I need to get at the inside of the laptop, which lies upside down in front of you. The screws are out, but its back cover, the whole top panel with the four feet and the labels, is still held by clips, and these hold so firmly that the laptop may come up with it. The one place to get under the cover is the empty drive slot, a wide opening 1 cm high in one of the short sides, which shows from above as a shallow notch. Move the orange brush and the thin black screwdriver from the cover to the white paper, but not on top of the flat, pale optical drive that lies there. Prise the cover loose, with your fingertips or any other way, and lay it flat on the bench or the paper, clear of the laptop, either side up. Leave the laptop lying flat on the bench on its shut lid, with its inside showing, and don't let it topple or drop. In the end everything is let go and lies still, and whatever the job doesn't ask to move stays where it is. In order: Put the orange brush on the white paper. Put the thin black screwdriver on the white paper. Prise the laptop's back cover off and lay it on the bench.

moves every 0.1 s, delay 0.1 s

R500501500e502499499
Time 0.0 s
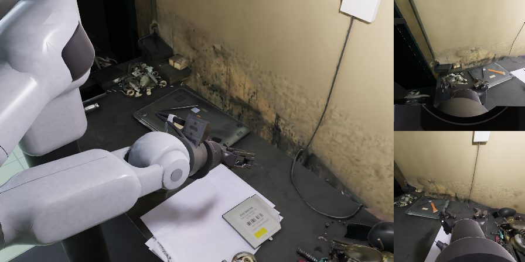C542 R525656409549555568582497443090e416594302 L420660535574560530537501407090e306617447

R502503499498499500500e509495496
R504507498496497500500e519490491
R506509498495495500500e530484487
R508512498494494500500e540479485
R509514500492493500500e550475485
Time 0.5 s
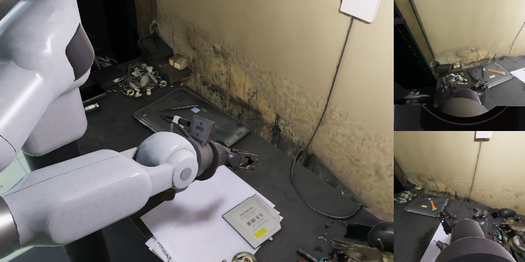C542 R527658409546558567584494447090e425590299 L420660535574560530537501407090e306617447

R510516504491492500500e559473488
R511517510491490500500e568473492
R510519516491489500500e575474498
R509521523492488500500e580475506
R505522531493487500500e583479514
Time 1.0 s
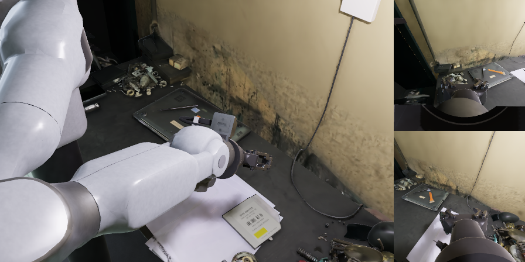C542 R533666412538567564590487459090e455578296 L420660535574560530537501407090e306617447

R502525538494487501500e585484523
R496526546495487502500e584491532
R490529553496487502500e581498541
R482529559497487502500e576505548
R474530562498488503500e569511554
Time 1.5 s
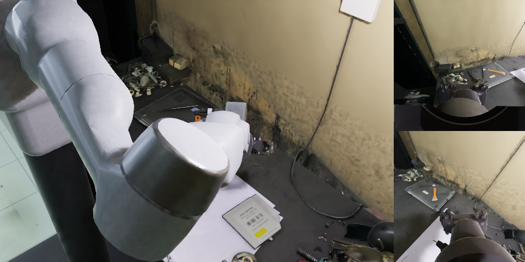C542 R534678432525572564596486478090e492573309 L420660535574560530537501407090e306617447

R465530564500488505500e560518557
R459529563501489505500e551522558
R456527560501490505500e542525558
R452524556501491506500e533527555
R453520550501493505500e525526550
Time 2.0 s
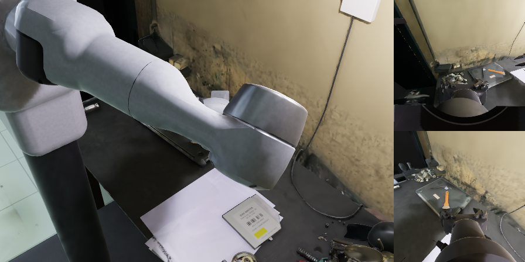C542 R519691461510573568600493493090e518581334 L420660535574560530537501407090e306617447

R456516543502494505500e518524544
R460513534502495505500e512521536
R471510524501497503500e507516526
R481506515e504510516
R491502507e502505507
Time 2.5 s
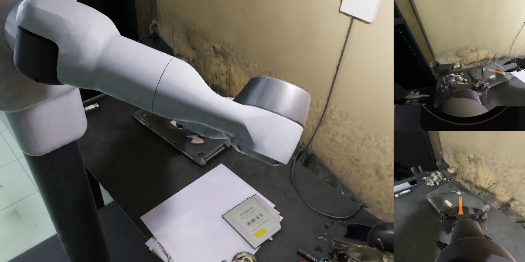C542 R502697478500572570600499501090e525591352 L420660535574560530537501407090e306617447

R497501502
hold
hold
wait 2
R501507505500500501460
R502514510500500501460
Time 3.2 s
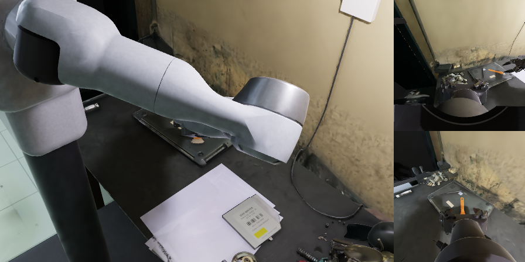C542 R501698479500572570600500501086e526592354 L420660535574560530537501407090e306617447

R501518512500500500460
R499516511500499500479
R498511508500499500491
R500509507
R500508506
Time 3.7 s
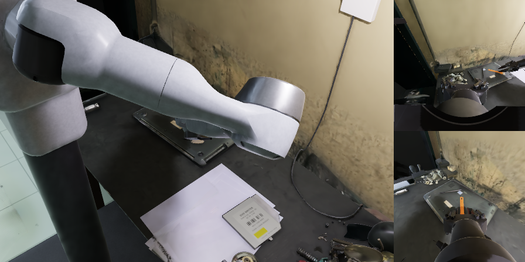C542 R502704483499572570600500501041e527596360 L420660535574560530537501407090e306617447

R500508506
R499507505
R499505504
R499505504
R499506504
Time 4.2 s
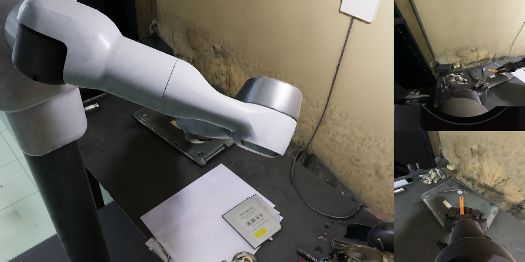C542 R502708486500572570600500501041e527598363 L420660535574560530537501407090e306617447

R499506504
R499503502500500500460
R499501501500500500460
R499500500500500500470
R499500500500500501484
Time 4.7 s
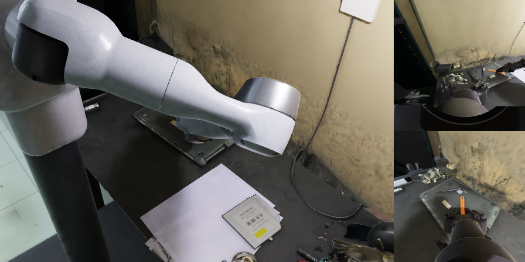C542 R502710487500572570600499501017e527600365 L420660535574560530537501407090e306617447

R499500500500500501484
R500499500500500500484
hold
hold
hold
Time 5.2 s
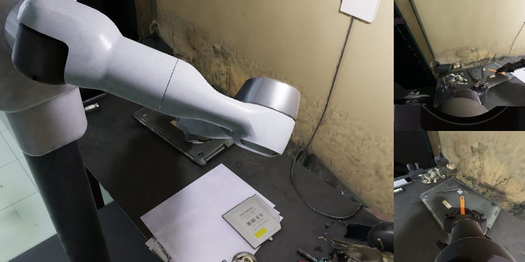C542 R502710487499572570600500501017e527599363 L420660535574560530537501407090e306617447

hold
R500486496
R500473493
R502476482501506500490
R503487470501510500490
R498499460499510501490
R497503458499510501490
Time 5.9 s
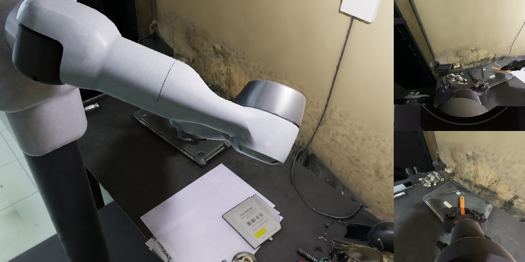C542 R502701479505571570600500493017e525595355 L420660535574560530537501407090e306617447

R498504459500510500490
R497505458499510500490
R497505458499510501490
R496504460499510501490
R497505458499510501490
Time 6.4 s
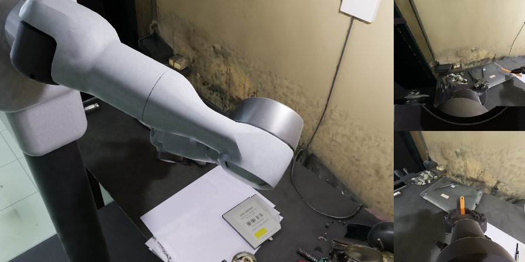C542 R502702458519571568596500473017e520593342 L420660535574560530537501407090e306617447

R496504459499509501490
R497505458499510501490
R498504459499510501490
R496505458498509501490
R497504458499510500490
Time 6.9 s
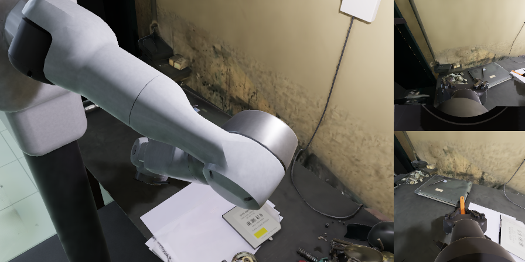C542 R502703442528571564591500459017e516591333 L420660535574560530537501407090e306617447

R497504459499510500490
R495505458499509501490
R496504459499509501490
R497505457498510501490
R497504459499510501490
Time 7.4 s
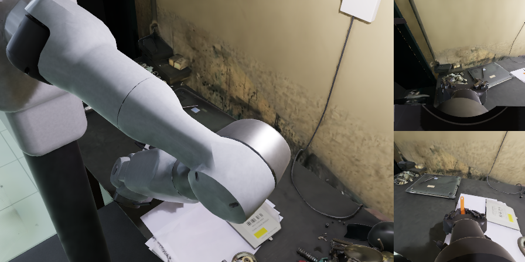C542 R501704423539571559583500444017e511588327 L420660535574560530537501407090e306617447

R496504459499510501490
R496508461499509500490
R496510467499508500490
R497510475498506501490
R496512487499503501490
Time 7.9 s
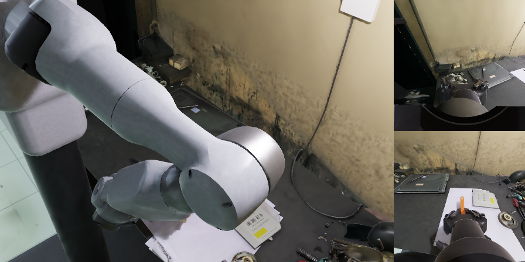C542 R501706406548571551573500431017e509587324 L420660535574560530537501407090e306617447

R498515493
R498516495
R498513497
R498510497
R498509498e497506499
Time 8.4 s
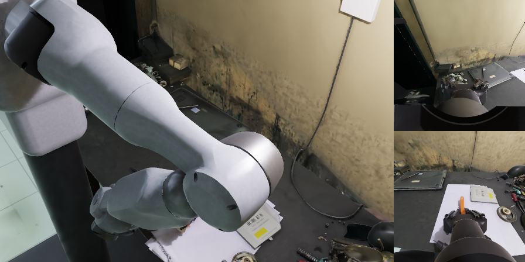C542 R501711403549571550571500430017e510591326 L420660535574560530537501407090e306617447

R498507498e496504497
R498507498
R498507498
R499507499
R499505500500500500518
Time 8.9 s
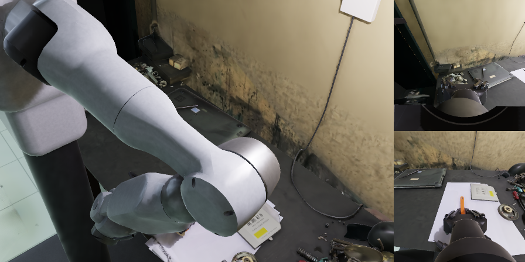C542 R500714403549572550571500430017e509593326 L420660535574560530537501407090e306617447

R499503500500500500518
R499501500500500500516
R500501500500500500505
hold
hold
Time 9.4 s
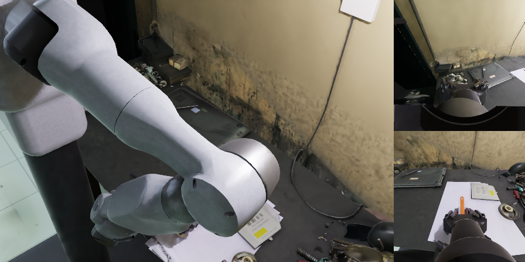C542 R500715403549571550571500430034e509593326 L420660535574560530537501407090e306617447

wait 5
R500486502
R499473504
R500472516499502503500
R501481525498504505500
R501486537500504506500
R499492539500504506500
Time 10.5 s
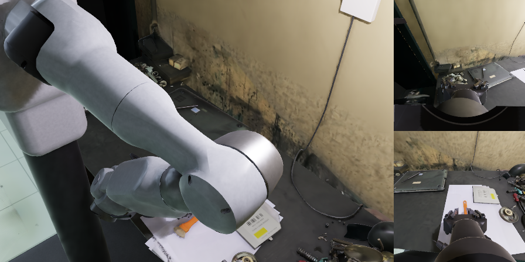C542 R499708408546576546569502428034e510590325 L420660535574560530537501407090e306617447

R498494542500504506500
R497494543500503506500
R497494543500503506500
R497494542500503505500
R497494544500503505500
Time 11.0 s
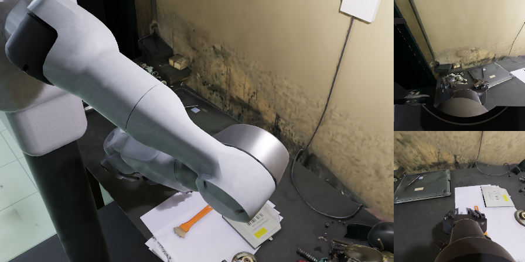C542 R497707427540583539562507422034e515598336 L420660535574560530537501407090e306617447

R496494543500503506500
R498494543500503506500
R498495542500503506500
R499495542500503506500
R498495541499503505500
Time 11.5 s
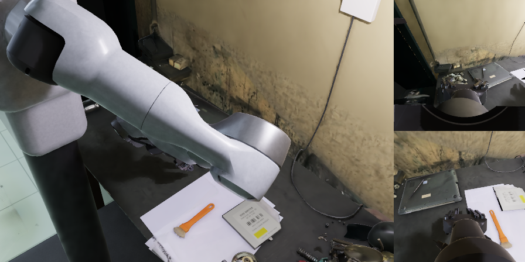C542 R495706443532588534556511418034e519606349 L420660535574560530537501407090e306617447

R499494541499503505500
R497495542499503506500
R499495541499504506500
R498495541500504505500
R498495541500503505500
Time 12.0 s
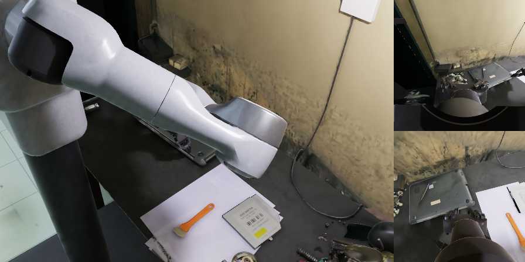C542 R494705460525593529549514414034e522612366 L420660535574560530537501407090e306617447

R497496540499503506500
R499495540499504506500e504498539
R498495540499504506500e504496540
R500495540499503505500
R498496539499503506500
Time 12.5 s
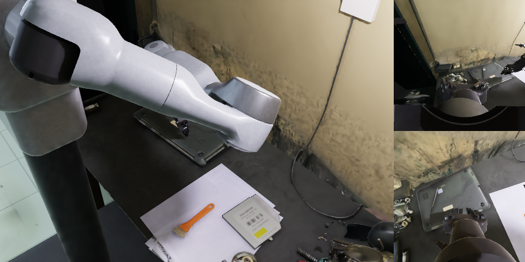C542 R492704480514596524540517410034e522613385 L420660535574560530537501407090e306617447

R498496539498504506500
R498496539498504506500e498494538
R497495540499504506500e498491538
R499495539499503505500
R499496535499503505500
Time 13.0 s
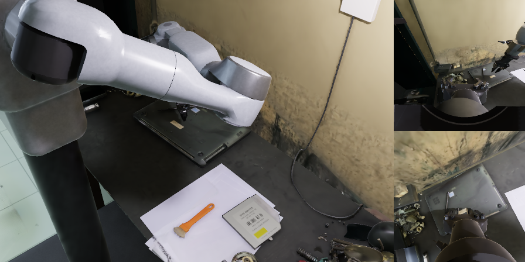C542 R490703495505598520532517407034e521613399 L420660535574560530537501407090e306617447

R498496530499503504500
R498497524499502503500
R499498515
R500498512499501502500
R500498512
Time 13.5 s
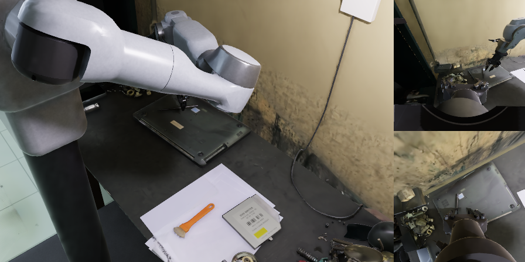C542 R489703507499598518527517405034e517613410 L420660535574560530537501407090e306617447

R500497513500501502500
R499498510
R500498509500501501500
R499498508
R500498508500501501500
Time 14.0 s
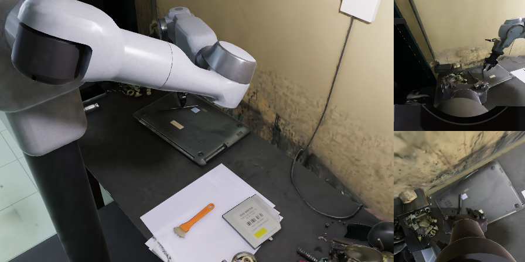C542 R488703511498598517525517405034e516613414 L420660535574560530537501407090e306617447

R500498508e494505506
R501498506500501501500e495506504
R498500503
hold
hold
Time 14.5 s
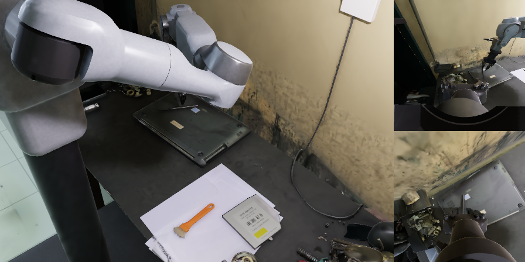C542 R488702514496598517524518405034e514615416 L420660535574560530537501407090e306617447

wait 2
R500506499499501500491
R500511499499502500491
R500510499500502500493
R499509500
R500509500
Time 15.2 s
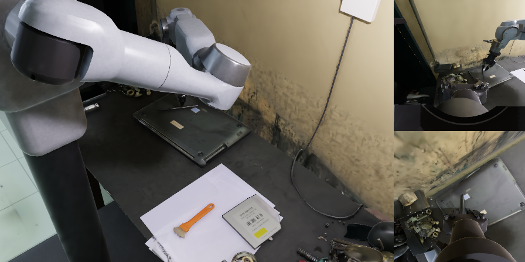C542 R488705514496598517522518404025e513616416 L420660535574560530537501407090e306617447

R500510499500501500500
R500509499500502500500
R500505499
R500505500
R500506500
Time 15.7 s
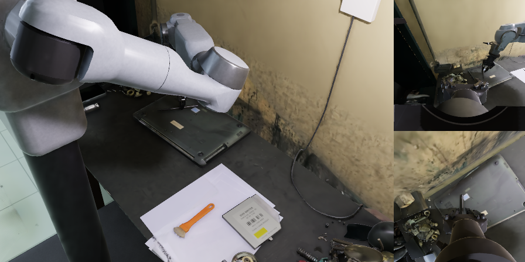C542 R488709514497598517520518404025e512617416 L420660535574560530537501407090e306617447

R500507499
R500504499500500500475
R500502500500500499475
R500501500500500499485e497504500
R500501500500499500493
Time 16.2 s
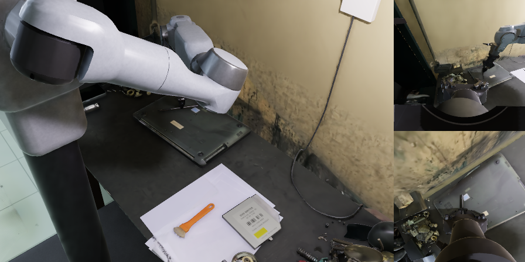C542 R488710514497598517520518404009e512618416 L420660535574560530537501407090e306617447

R499501499500500500493
R500501499499500500493
hold
hold
hold
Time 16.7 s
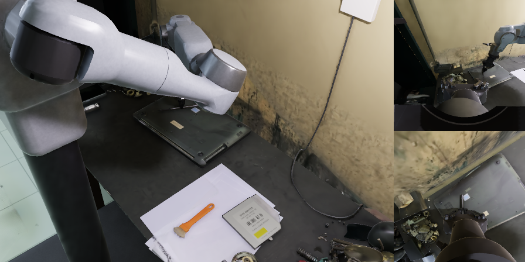C542 R488710514497598517520517404009e512618415 L420660535574560530537501407090e306617447

hold
R501488494
R502476488
R505477480501498500493
R507485473501496499493
R507495465500495499493
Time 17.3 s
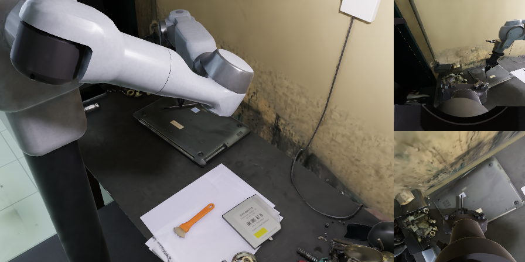C542 R488704507497599516522517404009e515617410 L420660535574560530537501407090e306617447

R506498464500495500493
R507500464500495500493
R507500464499495500492
R506500464499495499493
R506499464500495499493
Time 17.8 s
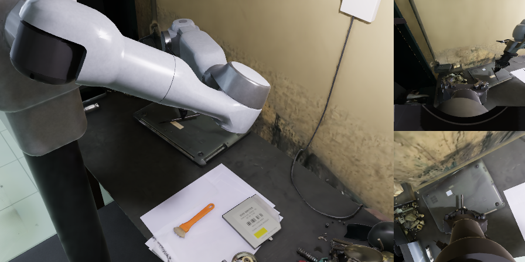C542 R490704488496599515533515407009e521614394 L420660535574560530537501407090e306617447

R506500463500495500493
R507500463499496500492e509486468
R507500463499496499492e508485469
R507498464500495499492
R507498465500495499492
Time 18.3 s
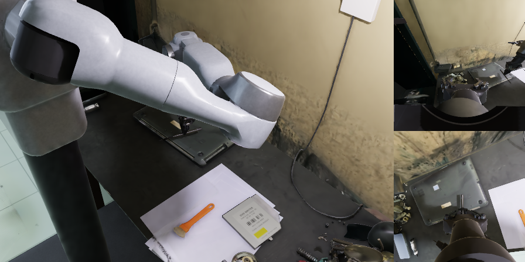C542 R491704472494599513540514410009e524610380 L420660535574560530537501407090e306617447

R508499464500496499492
R506500464500496500492
R506500463499495500492
R506499463499495499492
R506499464499496499492
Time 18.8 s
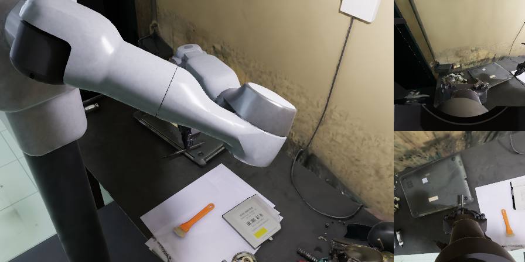C542 R494704453494599511550513414009e524604362 L420660535574560530537501407090e306617447

R505500463499496500492
R506500463500496499492
R506500462500496499492
R504500462499495500492e493480469
R506499463499495500492e492479470
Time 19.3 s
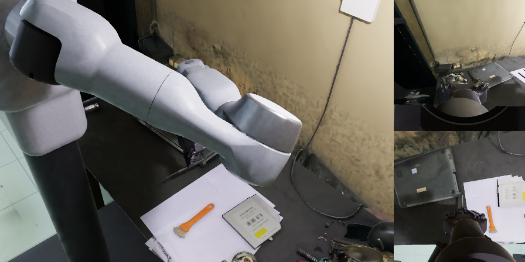C542 R495705437494599510556512418009e522598348 L420660535574560530537501407090e306617447

R508498464499496499492
R507504468500497499492
R505509473500497499492
R502509479
R501511489
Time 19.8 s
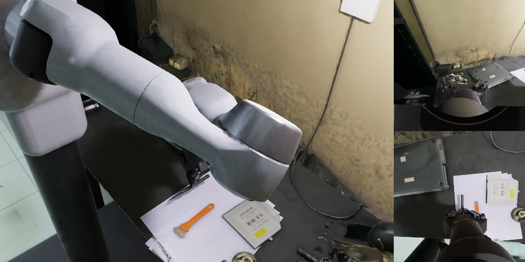C542 R497707421494599509562511422009e518591337 L420660535574560530537501407090e306617447

R501512497
R501513498
R500510501
R500508501
R500507502
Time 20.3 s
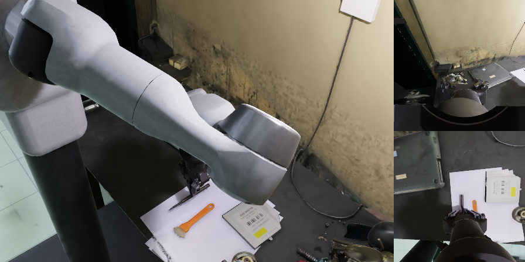C542 R498713419494599508562510422009e517592336 L420660535574560530537501407090e306617447

R500504502
R500504502
R501505502e504499506
R500506502e504499506
R502502503500499500516
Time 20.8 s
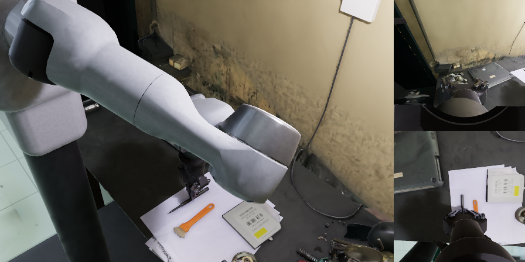C542 R497716418493599508562510422009e518593337 L420660535574560530537501407090e306617447

R503500504500499500516
R503499503501499499514
R503499503501500499505
R503499502
R502500501
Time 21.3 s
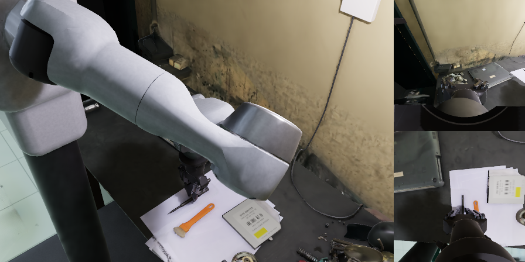C542 R497716419493599508563511423023e519592338 L420660535574560530537501407090e306617447

R502500501
R502500501
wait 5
R501486501
R501472502
R503471510505500503517
R506479514510501506517
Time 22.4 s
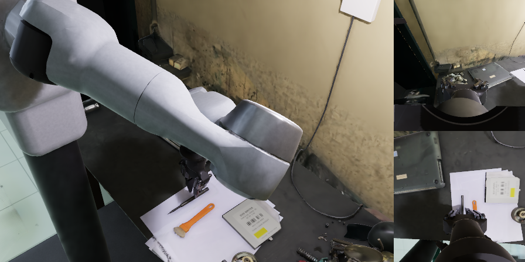C542 R498710420493599509563512423026e518590336 L420660535574560530537501407090e306617447

R510488514513503508512
R513494514514504509500
R515498513514504509500
R514500513514504510500
R512500514514504510500
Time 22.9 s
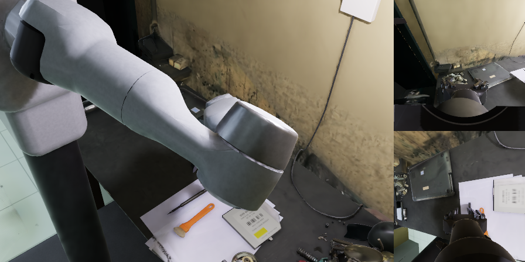C542 R502705431476590537554544429040e514585329 L420660535574560530537501407090e306617447

R513501514514504510500
R511501515514503510500
R512502514514503510500
R509501517514503510500e509506513
R509502516514503510500e511508517
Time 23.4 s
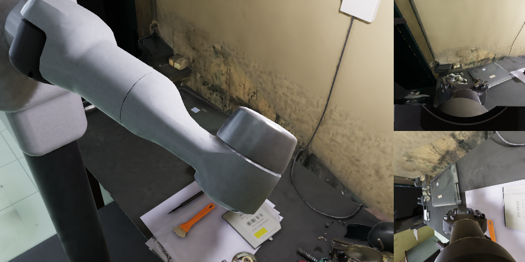C542 R508703439466573560542568440040e514586329 L420660535574560530537501407090e306617447

R510501518514502510500
R511502518514502510500
R504505510508501506500
R501508508507501505500
R500503512509501507500
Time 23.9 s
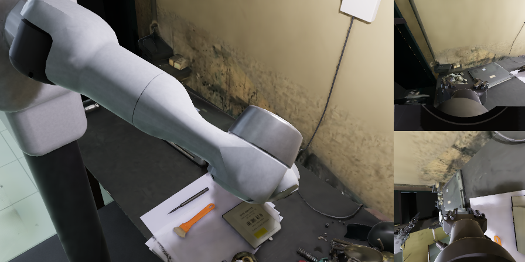C542 R513703447460552576528585457040e518592337 L420660535574560530537501407090e306617447

R501506511508501507500
R499506509507501506500
R498507507505501505500e506511519
R497507506504501504500e506509519
R498505507505500503500
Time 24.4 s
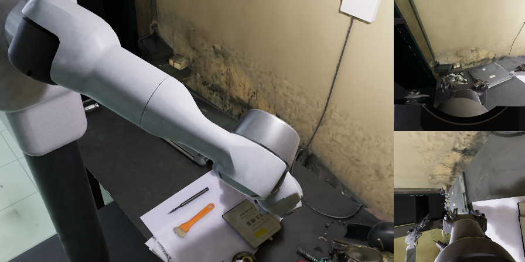C542 R515704451458537583519593468040e520599344 L420660535574560530537501407090e306617447

R500503509505500503500
R498505507504500504500
R496504504503500503500
R496503502
R497501501e502499505
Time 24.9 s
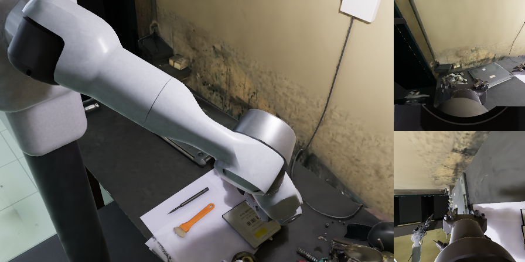C542 R515706454457529585515596475040e521604350 L420660535574560530537501407090e306617447

R498500501e503498504
R498500502
R499499503
hold
hold
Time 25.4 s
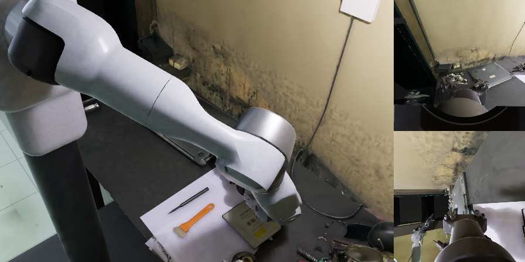C542 R515706454457529585515596475040e521604351 L420660535574560530537501407090e306617447

hold
hold
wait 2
R499500502
R498501504
R496502506
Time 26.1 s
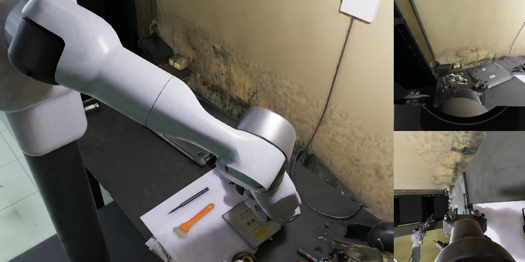C542 R515706455457529585514596475040e521604351 L420660535574560530537501407090e306617447

R496502507
R495502507
R496502506
R495502506e504498508
R495502506e504498509
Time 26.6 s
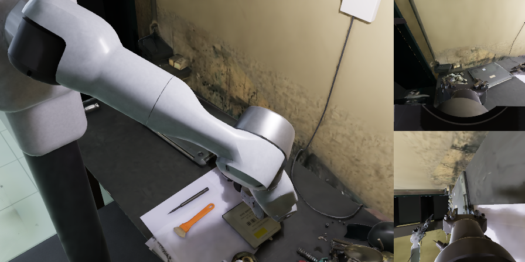C542 R513707458457529586514596475040e522605353 L420660535574560530537501407090e306617447

R495501505
R497501506
R496502506
R496502506
R496502506
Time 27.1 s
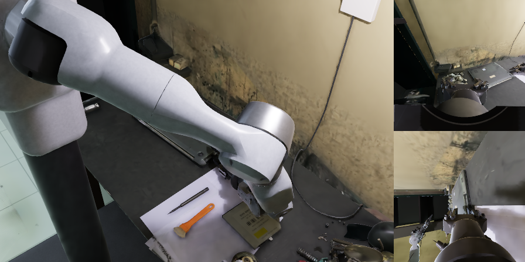C542 R511708461457529585515596475040e522605356 L420660535574560530537501407090e306617447

R496502506
R495503506
R495503506e503500508
R495503506e503499509
R496503504
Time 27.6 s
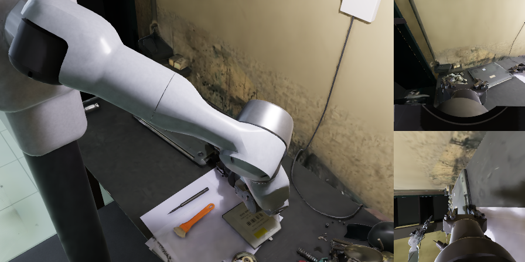C542 R510708464457529586514596475040e523605358 L420660535574560530537501407090e306617447

R500500500
R500500500
hold
hold
hold
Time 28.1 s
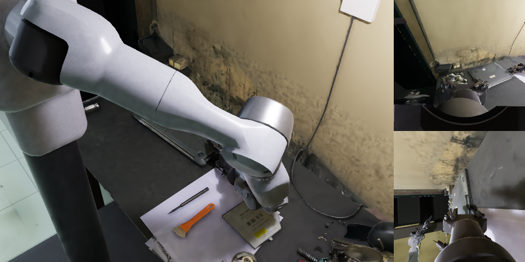C542 R510708465457529585514596475040e523605359 L420660535574560530537501407090e306617447

hold
R498500499
R497501500
R498501500496501498500
R499501500491501496500
R499500499490500495500
R499499499490499494500
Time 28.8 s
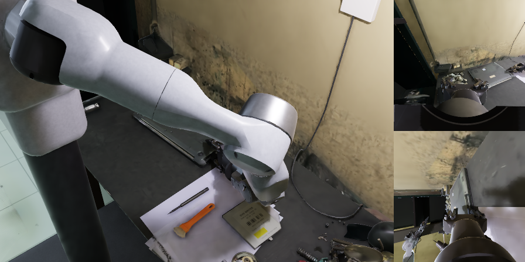C542 R509709465459537583518593467039e524601357 L420660535574560530537501407090e306617447

R500500499490500495500
R500500499490500495500
R500500498490500495500
R500500498490500495500
R500500498491500495500e504484501
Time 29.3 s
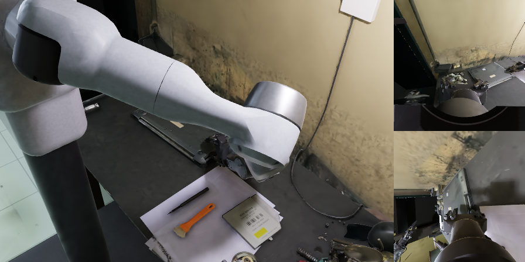C542 R509709465463555575526583451039e525594354 L420660535574560530537501407090e306617447

R500500499491500495500e504485503
R499499500499499499500
R498498503508499504500
R498499503511500506500
R497500503511500506500
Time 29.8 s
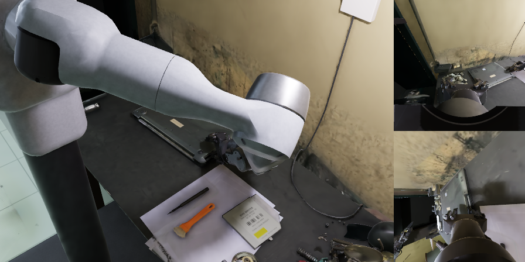C542 R509709465463557574527582450040e526591354 L420660535574560530537501407090e306617447

R496499504511500506500
R496499504511500506500
R496498505511500506500
R496498505511500506500
R497494504511500506500
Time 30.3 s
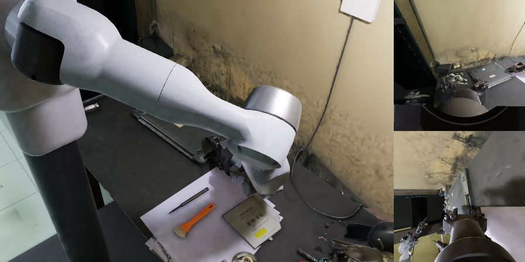C542 R508707466458535584517594469041e525599358 L420660535574560530537501407090e306617447

R498491502511500506500
R498493502507500504500
R498498502
R499499502
R499499502
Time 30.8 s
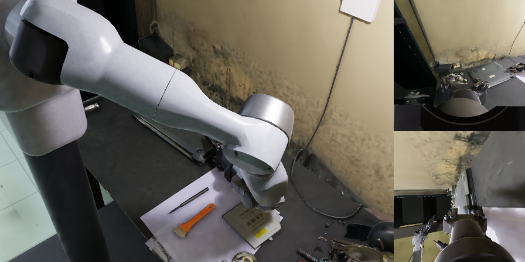C542 R508705467457525587512597478041e524604360 L420660535574560530537501407090e306617447

R499499502
hold
hold
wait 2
R500498500503500501500
R500495499506500501500
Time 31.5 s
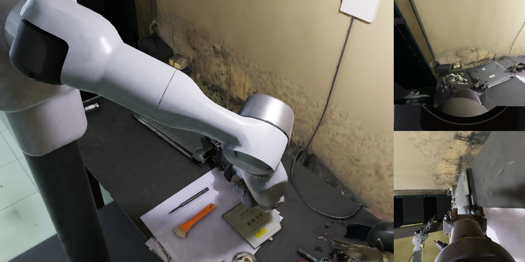C542 R508704467457523587512597480041e524605360 L420660535574560530537501407090e306617447

R499497499507500501500
R499497499507499502500
R499498498506499502500
R500499498506500502500
R500501498504500501460
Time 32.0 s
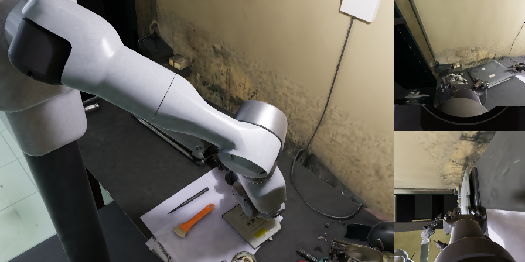C542 R508700467455510589508599493041e522610363 L420660535574560530537501407090e306617447

R499504499500500500460
R500502500499500500471
R501500499500500500490
R502499499
hold
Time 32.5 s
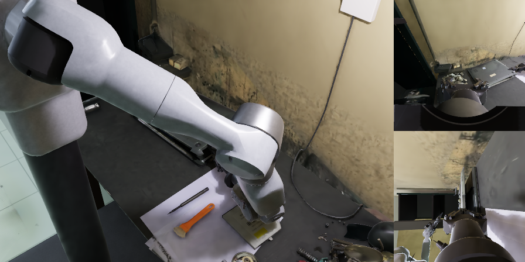C542 R507701467455508589508600494002e522611364 L420660535574560530537501407090e306617447

hold
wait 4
R498490499501500501499
R497481498502500502499
R487483492
R478489487
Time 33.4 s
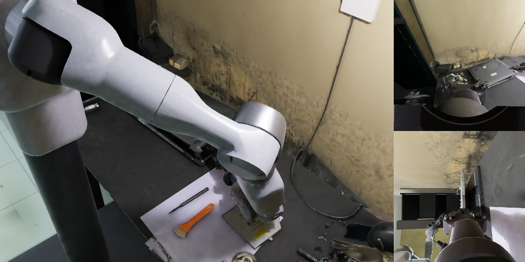C542 R506697466455506589506600496002e522610361 L420660535574560530537501407090e306617447

R469496483
R468498482
R467501481
R466501481499499500499
R467501482
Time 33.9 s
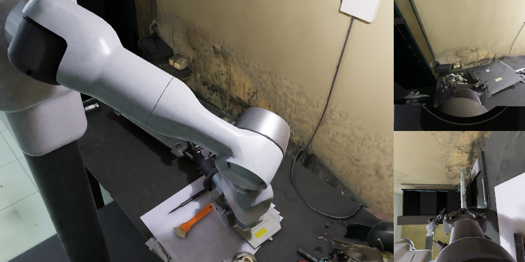C542 R491695459455506589507600497002e521606353 L420660535574560530537501407090e306617447

R467500482e493498481
R466501482e492499482
R467500482
R466500482499500501499
R466501482
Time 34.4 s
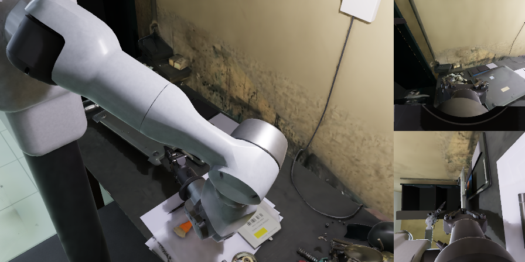C542 R475695451455506589508600497002e518605346 L420660535574560530537501407090e306617447

R465501481498499500499
R465500482
R466499482
R467500482
R478501488
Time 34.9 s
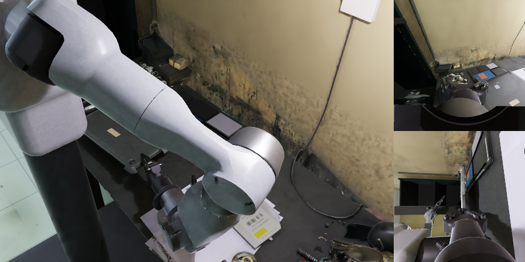C542 R460695443454508589508600496002e516605342 L420660535574560530537501407090e306617447

R480502490
R481502491
R478502489
R483501492
R487503495499499499499
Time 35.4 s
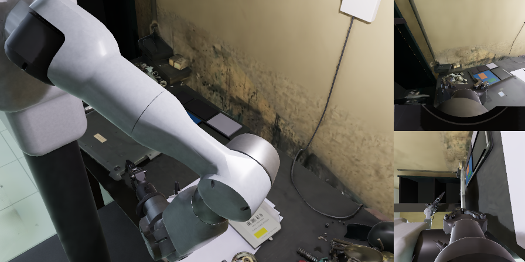C542 R451696438455508589508600495002e514606340 L420660535574560530537501407090e306617447

R489505497498499498499
R490504497
R491503497498499499499
R493505498
R495505500498499498499
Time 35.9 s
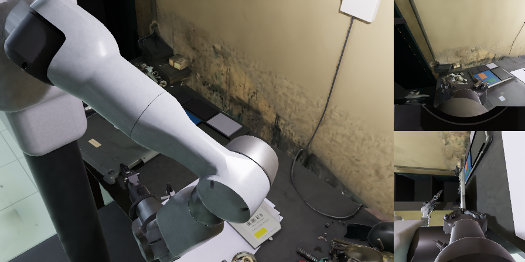C542 R447698437454512588511599492002e514607340 L420660535574560530537501407090e306617447

R497507501497500497499
R497504501
hold
hold
hold
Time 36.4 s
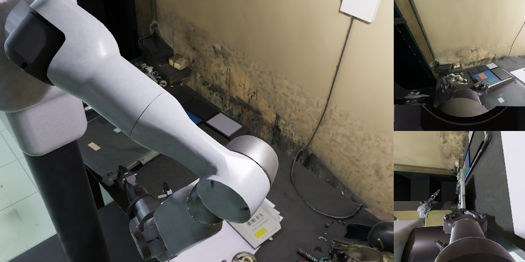C542 R446700437454516588513599489002e514607340 L420660535574560530537501407090e306617447

hold
R499501500500499499539
R499501500500500499539
R500501500500500500531
R499500499499500501512
hold
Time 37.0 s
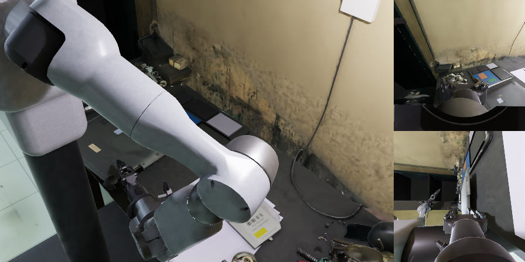C542 R446700437454515587514599490039e514607340 L420660535574560530537501407090e306617447

hold
hold
hold
R501507499495500498500
R502513499489500496500
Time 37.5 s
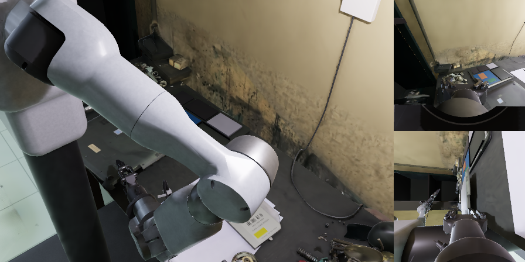C542 R446701437454517587514598488040e514606340 L420660535574560530537501407090e306617447

R502512499488501496500
R502511500488501496500
R502512499488500496500
R503511500488500496500
R504508497492501497500
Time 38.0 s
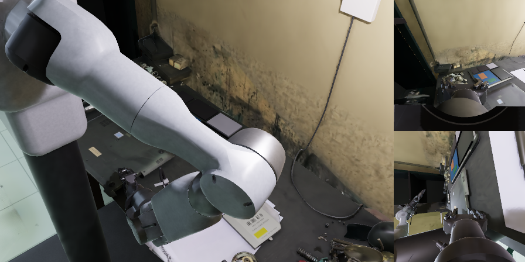C542 R446709436457540581521592466040e515601338 L420660535574560530537501407090e306617447

R505503494496501498500
R506503489497500499500
R507502488
R509500486
R511499483
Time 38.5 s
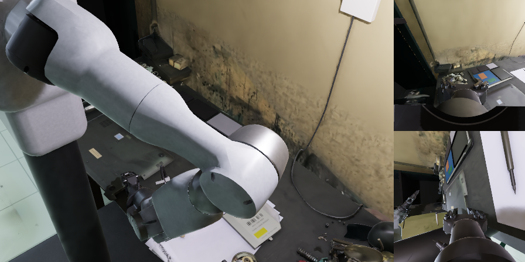C542 R449710432458546578522589460040e515597335 L420660535574560530537501407090e306617447

R512495481
R514491481
R514480489
R515471497501501500500
R515466502503501500500
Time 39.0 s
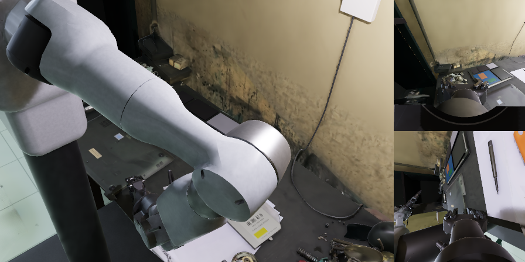C542 R454703425458546578522589460040e512588327 L420660535574560530537501407090e306617447

R516466502
R511479502
R507492502
hold
hold
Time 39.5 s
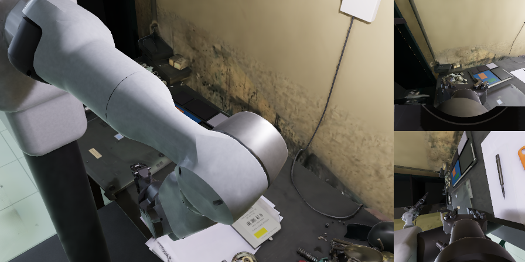C542 R458694425458544579522590461040e508580321 L420660535574560530537501407090e306617447

hold
hold
hold
hold
hold
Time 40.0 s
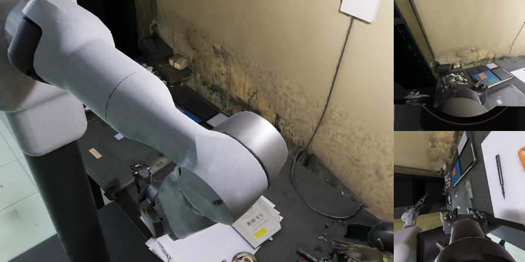C542 R458694425458544579522590461040e508580321 L420660535574560530537501407090e306617447

hold
hold
hold
hold
hold
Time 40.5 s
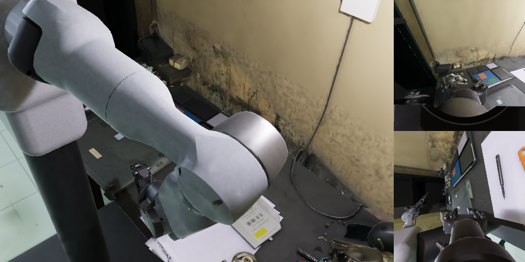C542 R458694425458544579522590461040e508580321 L420660535574560530537501407090e306617447

done
